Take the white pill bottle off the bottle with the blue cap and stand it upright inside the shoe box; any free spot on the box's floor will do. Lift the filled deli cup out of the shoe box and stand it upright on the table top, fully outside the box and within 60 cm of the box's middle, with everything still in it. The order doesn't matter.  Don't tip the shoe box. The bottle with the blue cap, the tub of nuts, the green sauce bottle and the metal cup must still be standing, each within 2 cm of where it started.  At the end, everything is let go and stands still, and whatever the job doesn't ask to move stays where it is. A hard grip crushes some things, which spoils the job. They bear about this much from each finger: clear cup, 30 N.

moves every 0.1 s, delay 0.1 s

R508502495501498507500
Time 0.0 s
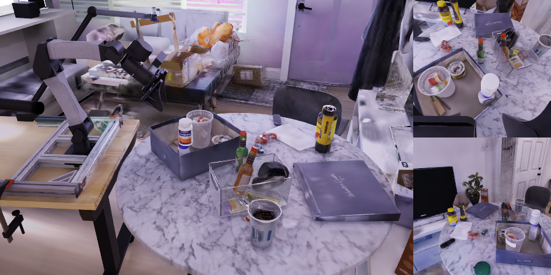C530 R463633539575566494493498400073

R515504490501497514500
R520509486501495520500
R512521488502494524500
R501528493503494525500
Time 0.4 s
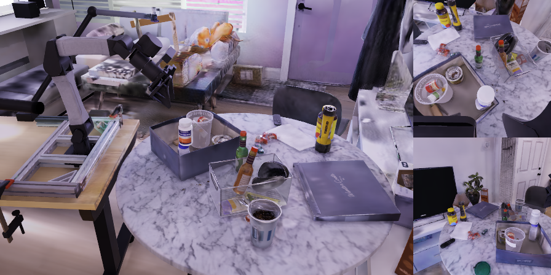C530 R472628535572569494494497400073

R493525498503495521500
R491521499503495519500
R492518499503496517500
R495518497503497516500
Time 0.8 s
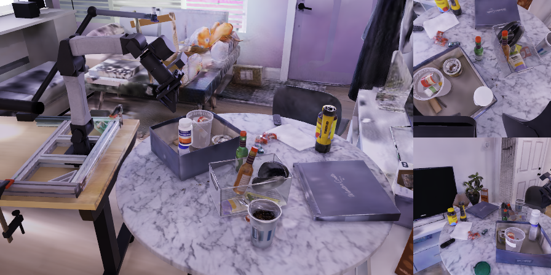C530 R475631533562579497498498400073

R495520497502497516500
R495520497502497517500
R495519497503497516500
R494518498503498514500
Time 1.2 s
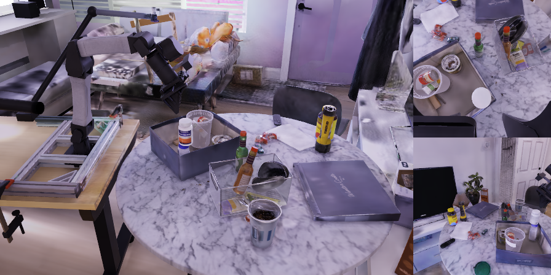C530 R477632531555583498500498400073

R490517499503498512500
R489516501502498511500
R490515502502498509500
R492515501502499508500
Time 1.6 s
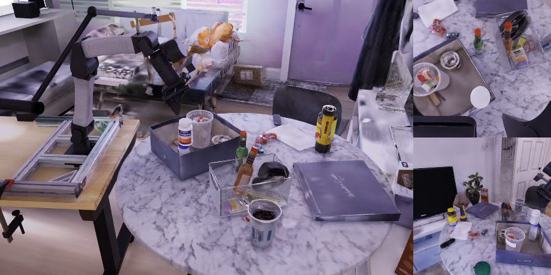C530 R477632531552586499502498400073

R493515501502499508500
R494514501502499507500
R496510501501500505500
R498503500
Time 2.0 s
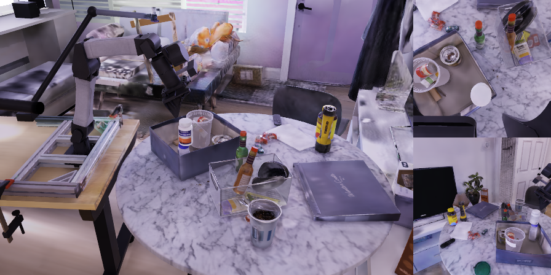C530 R476636531546589501503500400073

hold
hold
hold
hold
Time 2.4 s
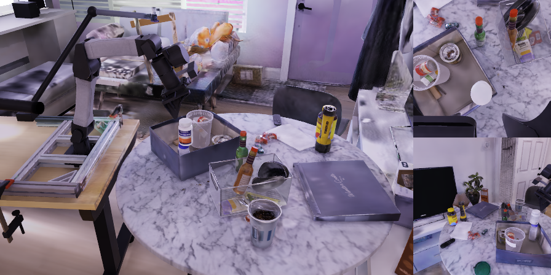C530 R475636531545589501503500400073

R507509500
R513520500
R520533500
R524542501
R522534500
R522528500500500497500
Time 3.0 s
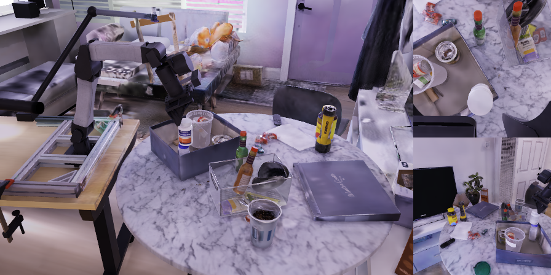C530 R478645531542591501503500400073

R522522501499500495500
R519519502499500496500
R515516503
R511511503
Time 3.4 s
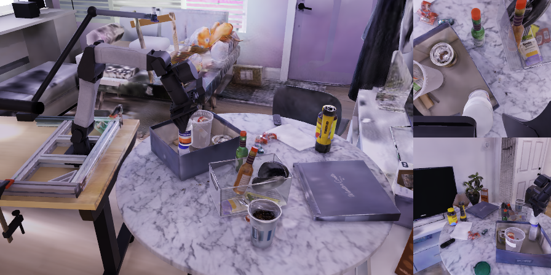C530 R482650530544590501503500400073

R508507504
R506506504
R505506504500501498495
R505507504500500499495
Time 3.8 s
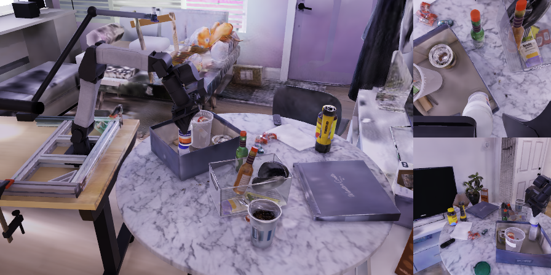C530 R483651530545590501503500400071

R503505504500501499490
R503502502500501499490
R502502500500501499490
R500501499500501500490
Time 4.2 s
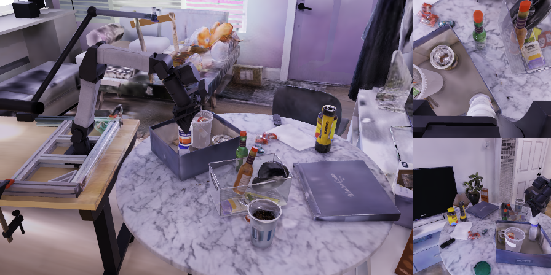C530 R484653531546589502503500400054

R499500499500501500490
R499500500500500500490
R498500499500500501495
R498500499500500501495
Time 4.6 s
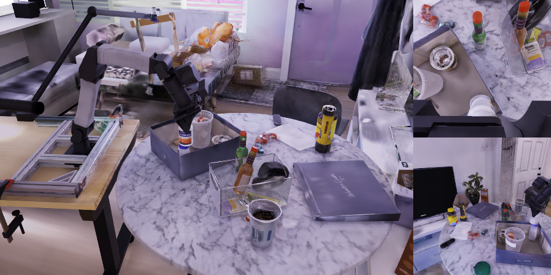C530 R484653531546589502503500400049

R498494499500500501495
R498489500500500501505
R497481502
R497473505
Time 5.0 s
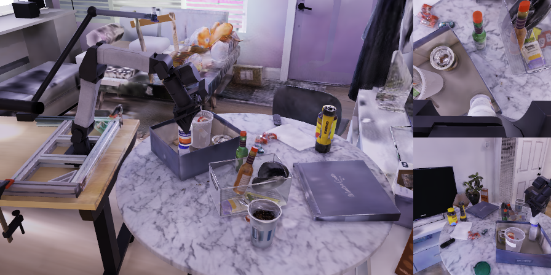C530 R484652531546589502503501400049

R497476505
R497484504
R495493503
R495494501
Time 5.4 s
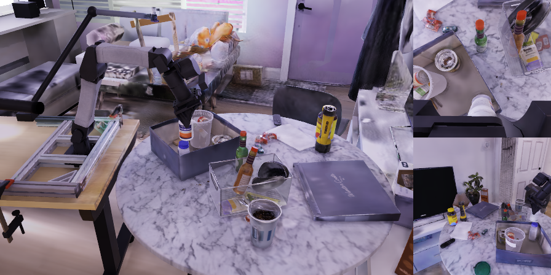C530 R485647532546589502503501400049

R497493500
R499493500
R500494500
R500496500
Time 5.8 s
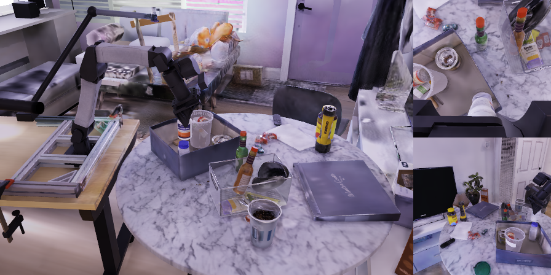C530 R484647532545589502503501400049

hold
hold
hold
hold
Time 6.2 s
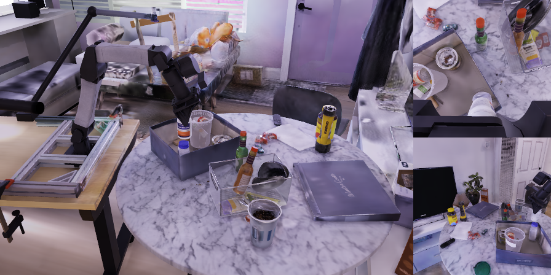C530 R483646532545589502503501400049

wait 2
R496500512500497499500
R492500524500493499500
R486501536500490499500
R482497542500488498500
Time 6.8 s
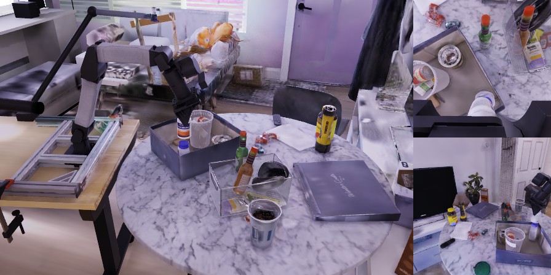C530 R482648537542591503506501400049

R483490542500488495500
R490485527500492492500
R492494525500491492500
R491504526501489493500
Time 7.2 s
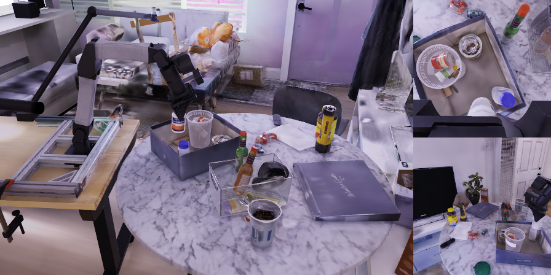C530 R477649550540591509519501402049

R489512532501486495500
R493506526501488494500
R499512518501487493500
R501519511502486491500
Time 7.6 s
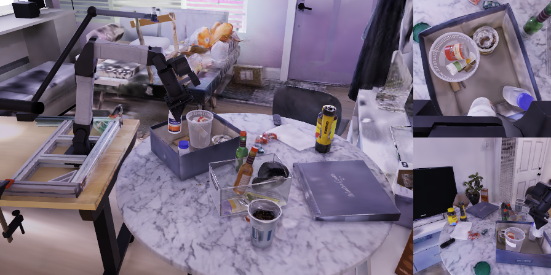C530 R472655558537592512529501404049

R500528512502484492500
R502520511503486492500
R507519511503487491500
R511523509504489490500
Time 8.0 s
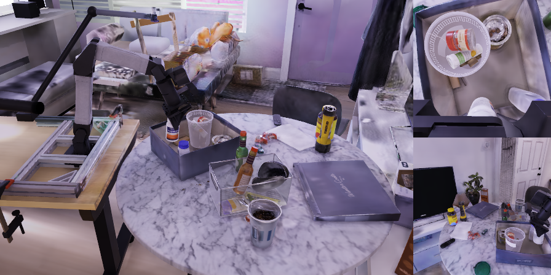C530 R469665560535593515538501407049

R509530507503490492500
R507524506503491493500
R508522506503493493500
R508523505503494494500
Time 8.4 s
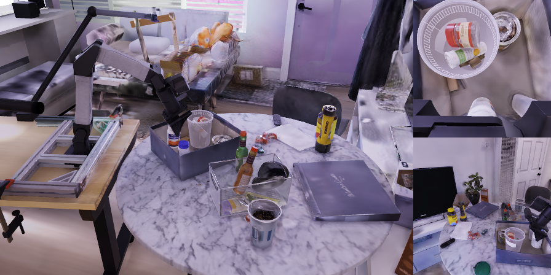C530 R470673561537591518543500410049

R506525505503495496500
R504524504503496497500
R504520504503496497500
R503513504502496497500
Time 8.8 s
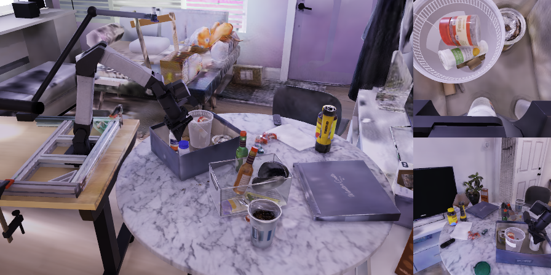C530 R471680561538591518544500410049

R503511504502496497500
R501512503502496497500
R499514503502496498500
R498516503502496499500
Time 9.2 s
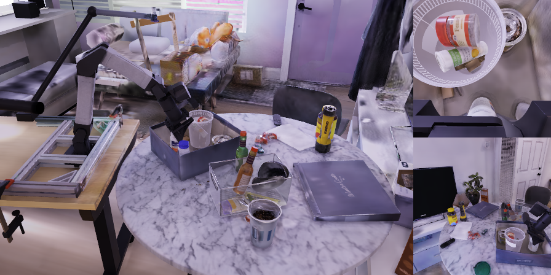C530 R472682561540590519544499410049

R499516503502496499500
R500513503502496498500
R499509503502496498500
R499507503502496498500
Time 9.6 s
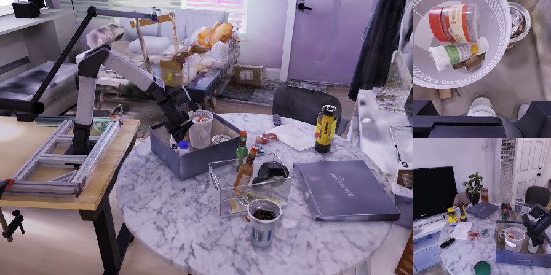C530 R472685561539590519544499410049

R499506503502496498500
R498506503502496499500
R498506503502496499500
R498504503502497499500
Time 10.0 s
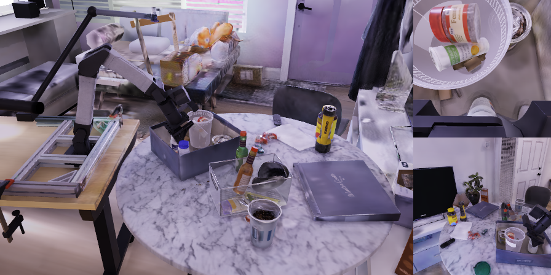C530 R472686561540590519545499411049

R500502502
hold
hold
hold
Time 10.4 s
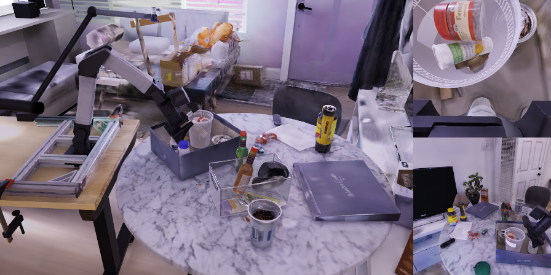C530 R472686562540589521547500412049

hold
hold
R499500500500500501517
R499500500500500501517
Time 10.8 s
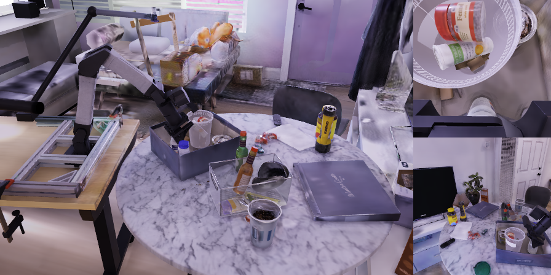C530 R472687562541589522548500412051

R498500500500500501511
R498500499
R499500498
R499500498
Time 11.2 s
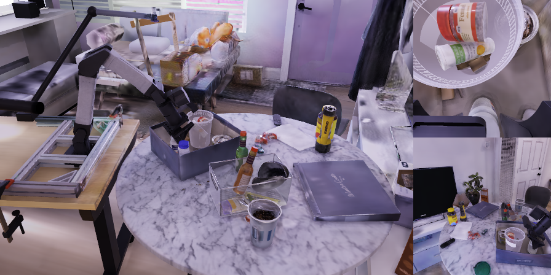C530 R472687563540589523548501412064

hold
R499487499
R499475499
R500461499501506500500
R504447498502511498500
R505440499504518496495
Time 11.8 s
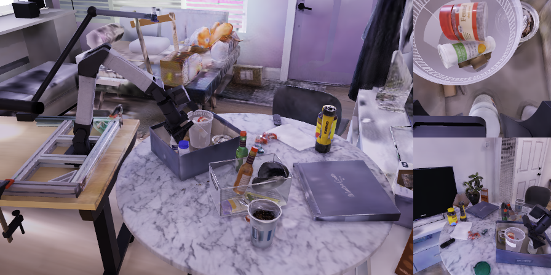C530 R471683563538590522547502412064

R504440498505524497495
R506447499506528499490
R509454499506529500491
R517460500506530501490
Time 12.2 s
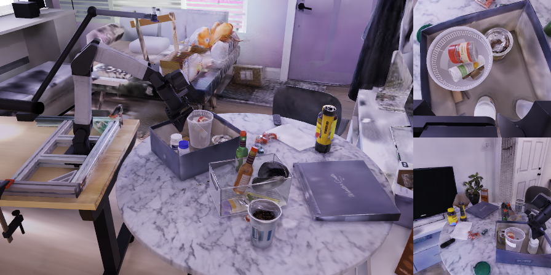C530 R474667564546587520530506405050

R523464501506531501494
R526471503505530501490
R524481504505528503494
R512493503503520505495
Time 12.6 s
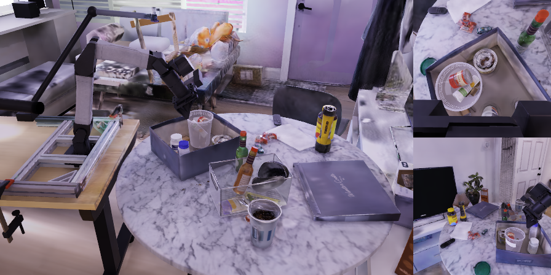C530 R484655565553583514505513401035

R503499500501514505500
R497502498500509504500
R497501498499506503500
R499500499499504502500
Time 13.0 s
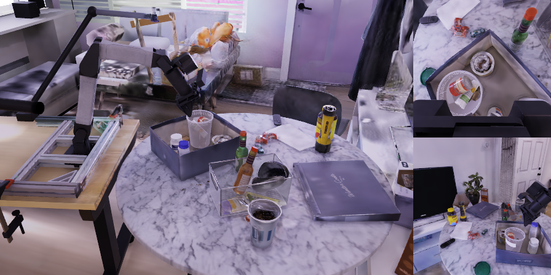C530 R486654565552585510494516401031

R499500499499504502500
R501499500499503501500
hold
hold
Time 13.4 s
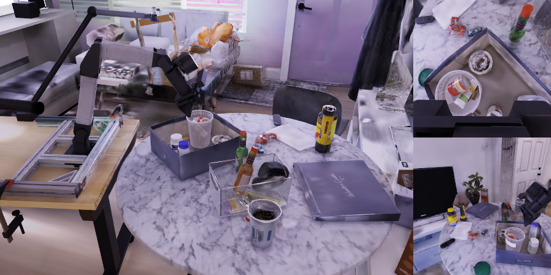C530 R485654565551586508490515402031

hold
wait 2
R504508501
R508515502
R514525503
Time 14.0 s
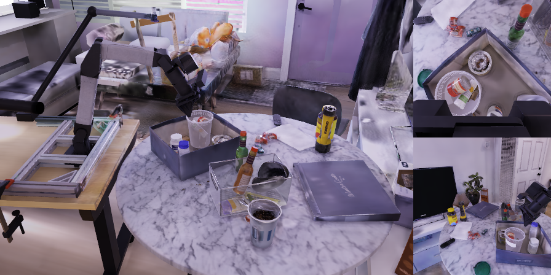C530 R485655565551586507489514402031

R519532504
R522534505
R522535504
R520530504
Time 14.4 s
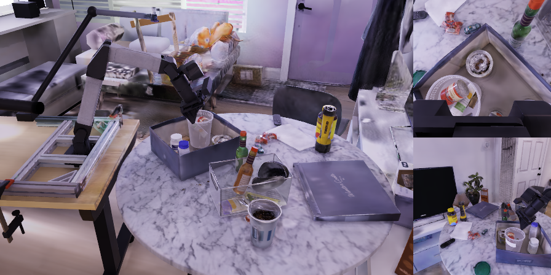C530 R490663566549587507489514402031

R519527503500499497500
R513517502500499497495
R509510502500499497495
R506503501500499497490
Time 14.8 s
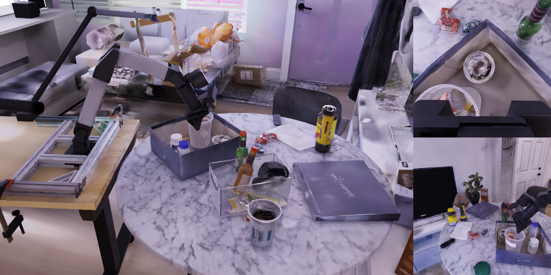C530 R494671567548587507489514402026

R505502501500499497490
R504502501500499497490
R504502501500499497500
R503503500
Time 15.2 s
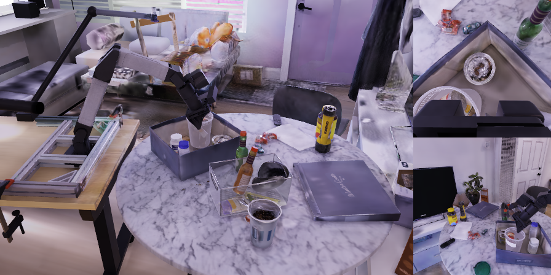C530 R495671567550586507489514402012

R500503500
hold
hold
R499499499500500500495
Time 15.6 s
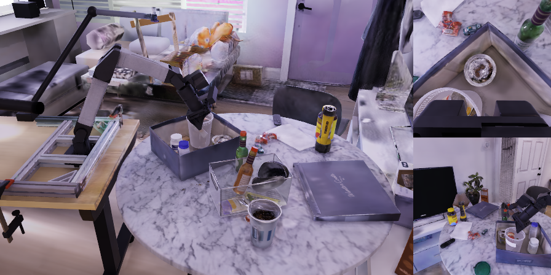C530 R495672567551586507490514402010

R499498499500500500495
R499498499500500500496
R499498499
R499498499
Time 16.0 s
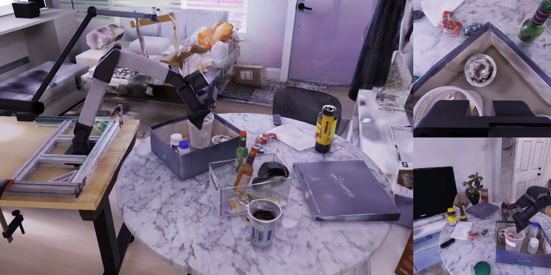C530 R495672567551586507490515402004

R499489499500500500505
R499480499
R499465499
R499451499
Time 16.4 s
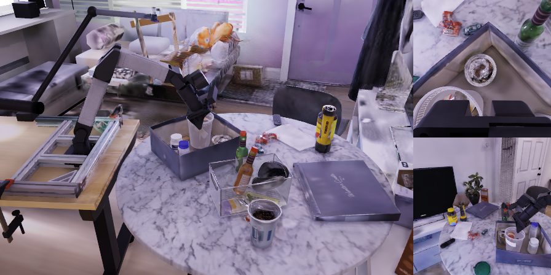C530 R495671567550586507490514402004

R500437498
R500427497
R495426490
R490430485
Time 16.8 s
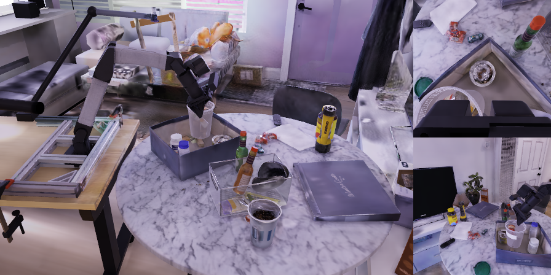C530 R496655567552585507491513401003

R485446481
R483459479501500504500
R485481486502500506500
R488494495502499506500
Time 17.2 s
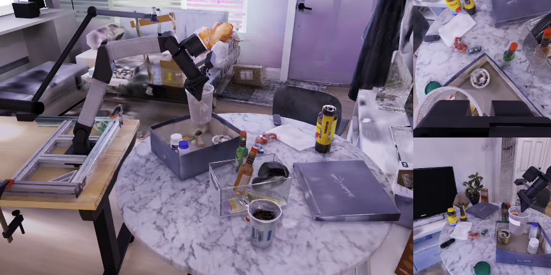C530 R495636561555583505490512401003

R493502502503499505500
R497501504503499503500
R500497504504499501500
R502495504504499499500
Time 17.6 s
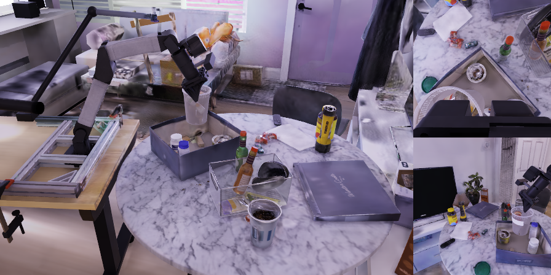C530 R492637559550586504489511401003

R502494504504499498500
R502495503503499498500
R502495501
R502495500
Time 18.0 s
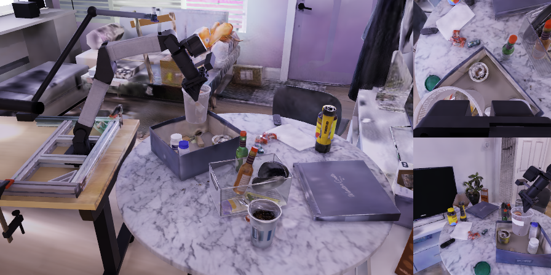C530 R492636561550586507490513401003

R502496499
R501498499
R501498500
R501498500
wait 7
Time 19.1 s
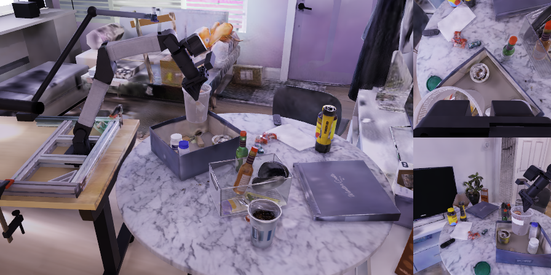C530 R493636560551586507490514401003

hold
hold
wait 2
R494500490500502500500
R489500479500503500500
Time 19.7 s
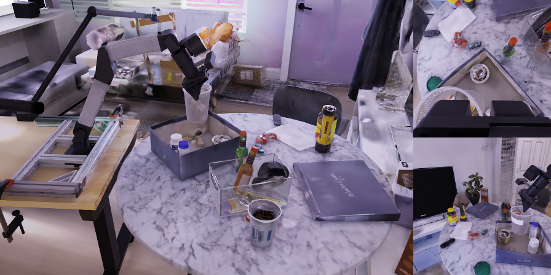C530 R493636560551586507490514401003

R483499467500505501500
R480495459500505499500
R481493460500504498500
R479494463500503498500
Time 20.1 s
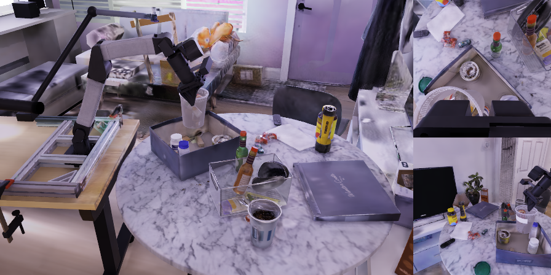C530 R488637549550587503483513402003

R481496465501502498500
R480499465501502499500
R486500478
R486500477501501500500
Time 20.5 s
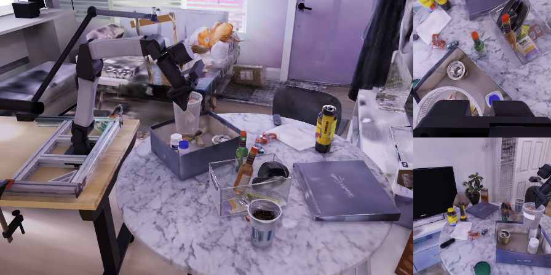C530 R482636536551586500477514404003

R485499475501501499500
R481500469501502500500
R484499475
R484499475500502500500
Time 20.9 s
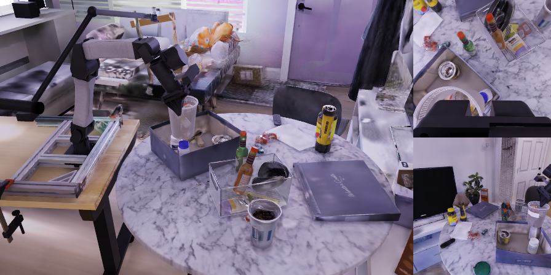C530 R478636526551586498473514405003

R482500475501501500500
R478501470502501500500
R483501476
R483501476501501500500
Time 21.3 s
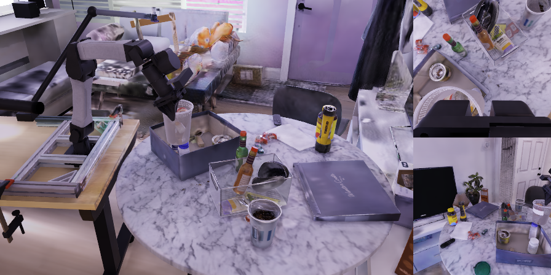C530 R473635515552585495469514406003

R482501477501501501500
R479502472502501501500
R483501478
R481505478502502501500
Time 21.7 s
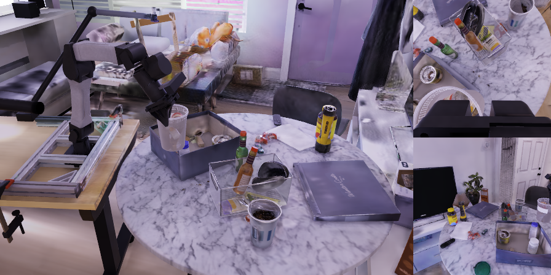C530 R469635505552585493465514407003

R481508478502502501500
R479511474503502501500
R479518469502503501500
R481524469501503501500
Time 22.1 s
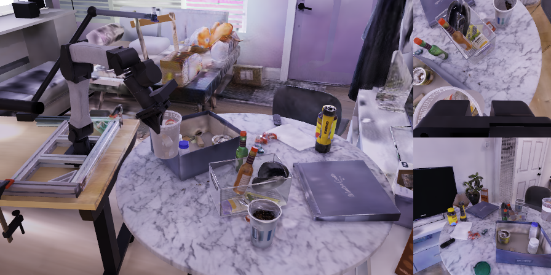C530 R463637495551585491460514409003

R485530474502502501500
R489535480
R494539483
R496542487
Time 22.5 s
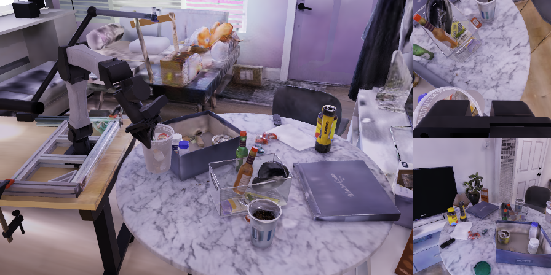C530 R457646486550586488455514412003

R499544492
R502544494
R503543496
R504533497
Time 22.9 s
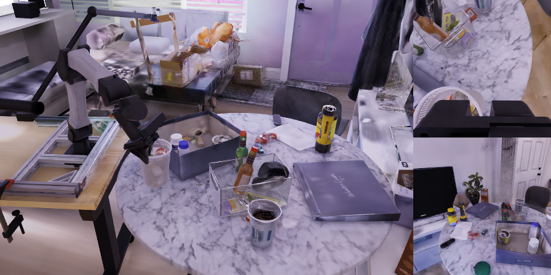C530 R455659483549586489456514411003

R504529497
R504528497
R502530499
R500530501503499501500
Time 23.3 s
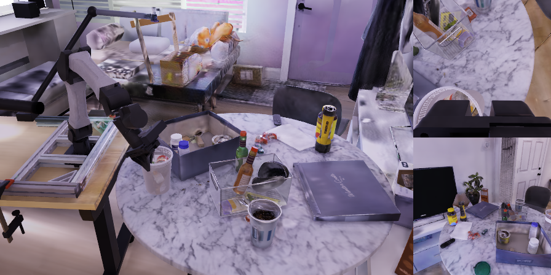C530 R456664482552585487457513411003

R499527502504499502500
R499526503504500502500
R499525503504500502500
R498526504504500502500
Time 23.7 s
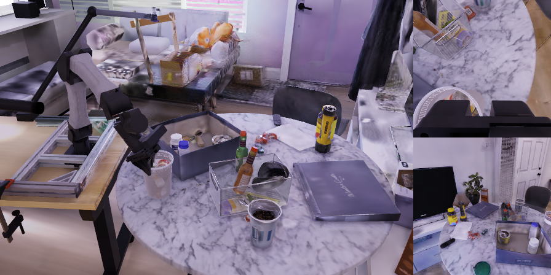C530 R456668482553584487457512410003

R497526504505499503500
R497526504505499503500
R497523504505500503500
R497520505505500503500
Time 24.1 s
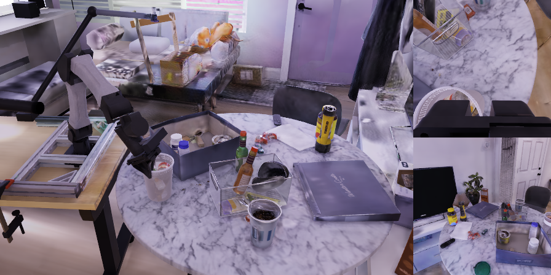C530 R457671481553584486458512410003

R496518505505500503500
R496518505505500503500
R496518506505500503500
R496518506505500503500
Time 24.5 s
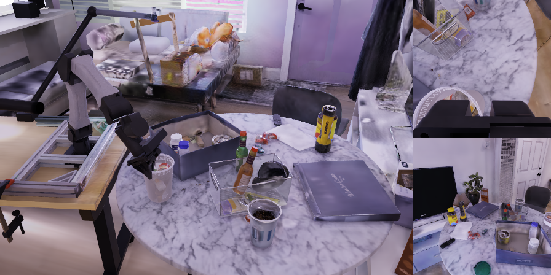C530 R457671481553584486458512410003

R495516506505500503500
R497510504503500502500
R498503502
R498503502
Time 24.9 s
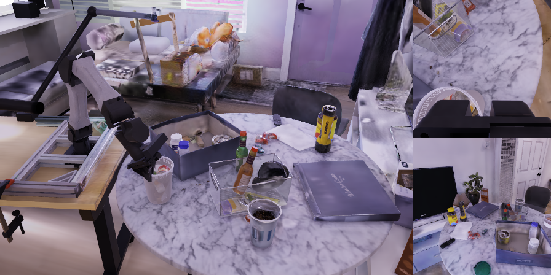C530 R456674482552585489458514411003

R498503502
R498503502
R498503502
R498503502
R498503502
R498503502
R498503502
R498503502
R498503502
R498503502
R498503502
R498503501501500501527
R498503501501500501527
R499501501501500501518
R501496499
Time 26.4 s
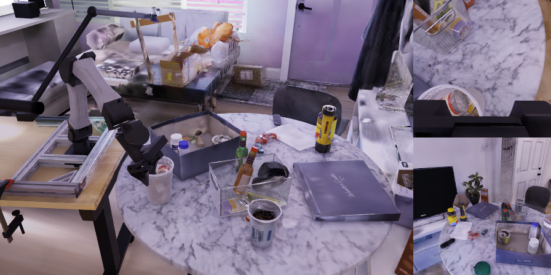C530 R455677483551586490457515411031

R502493498
R501493498
R502493498
R502493497
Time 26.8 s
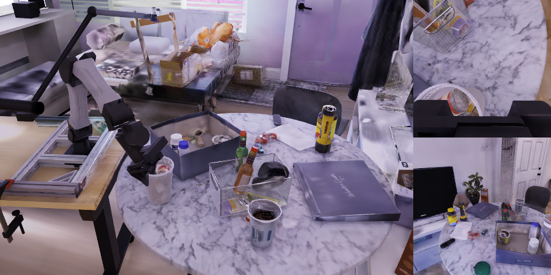C530 R455677483550586491457515411030

R497482498
R491472500
R481453502498500498513
R473437503498500498513
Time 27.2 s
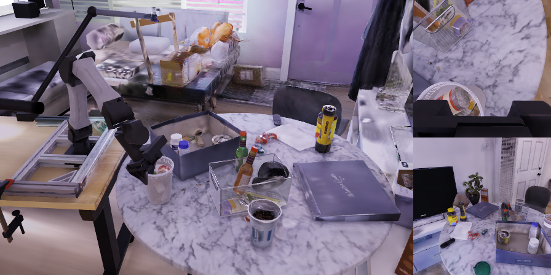C530 R454675484549587492457516411033

R473431503497499497530
R474437506497498498523
R480463509500497500513
R485485510502497502500
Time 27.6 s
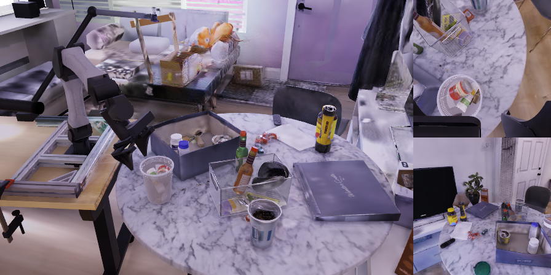C530 R447655483552584488455515412069

R490497508502497502500
R494498505
R496497502
R498497500
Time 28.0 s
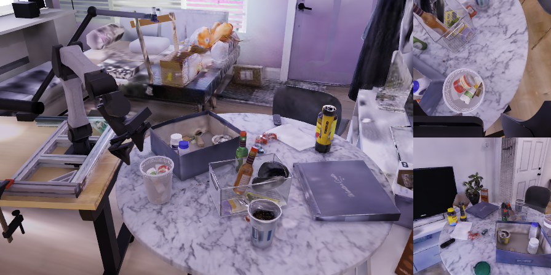C530 R445653485551586491456516411067

R498496499
R499496499
R499496500
R500497500
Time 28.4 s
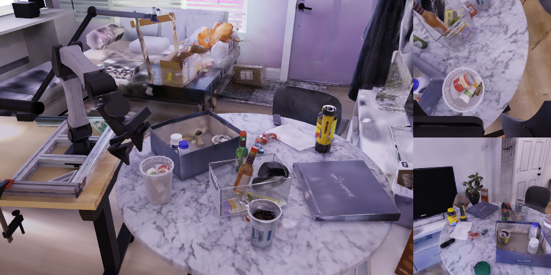C530 R444653485551586491458516411067

R500498500
hold
hold
hold
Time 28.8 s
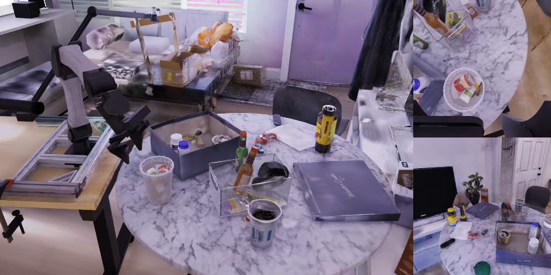C530 R444652485551585490458515411067

hold
hold
hold
hold
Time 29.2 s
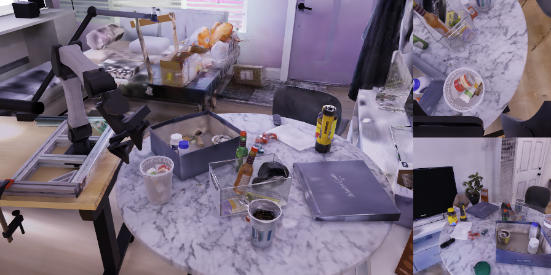C530 R444652485551585490458515411067

hold
hold
hold
hold
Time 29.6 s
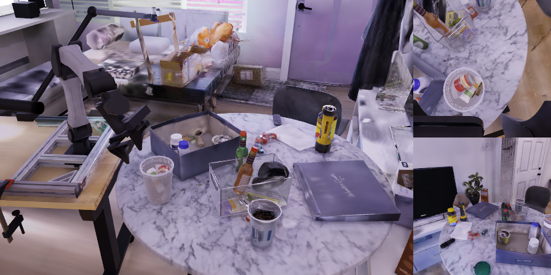C530 R444652485551585490458515411067

hold
hold
hold
hold
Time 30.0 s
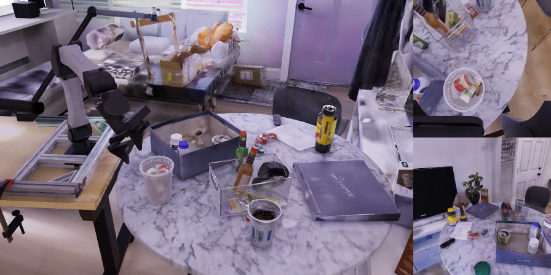C530 R444652485551585490458515411067

done
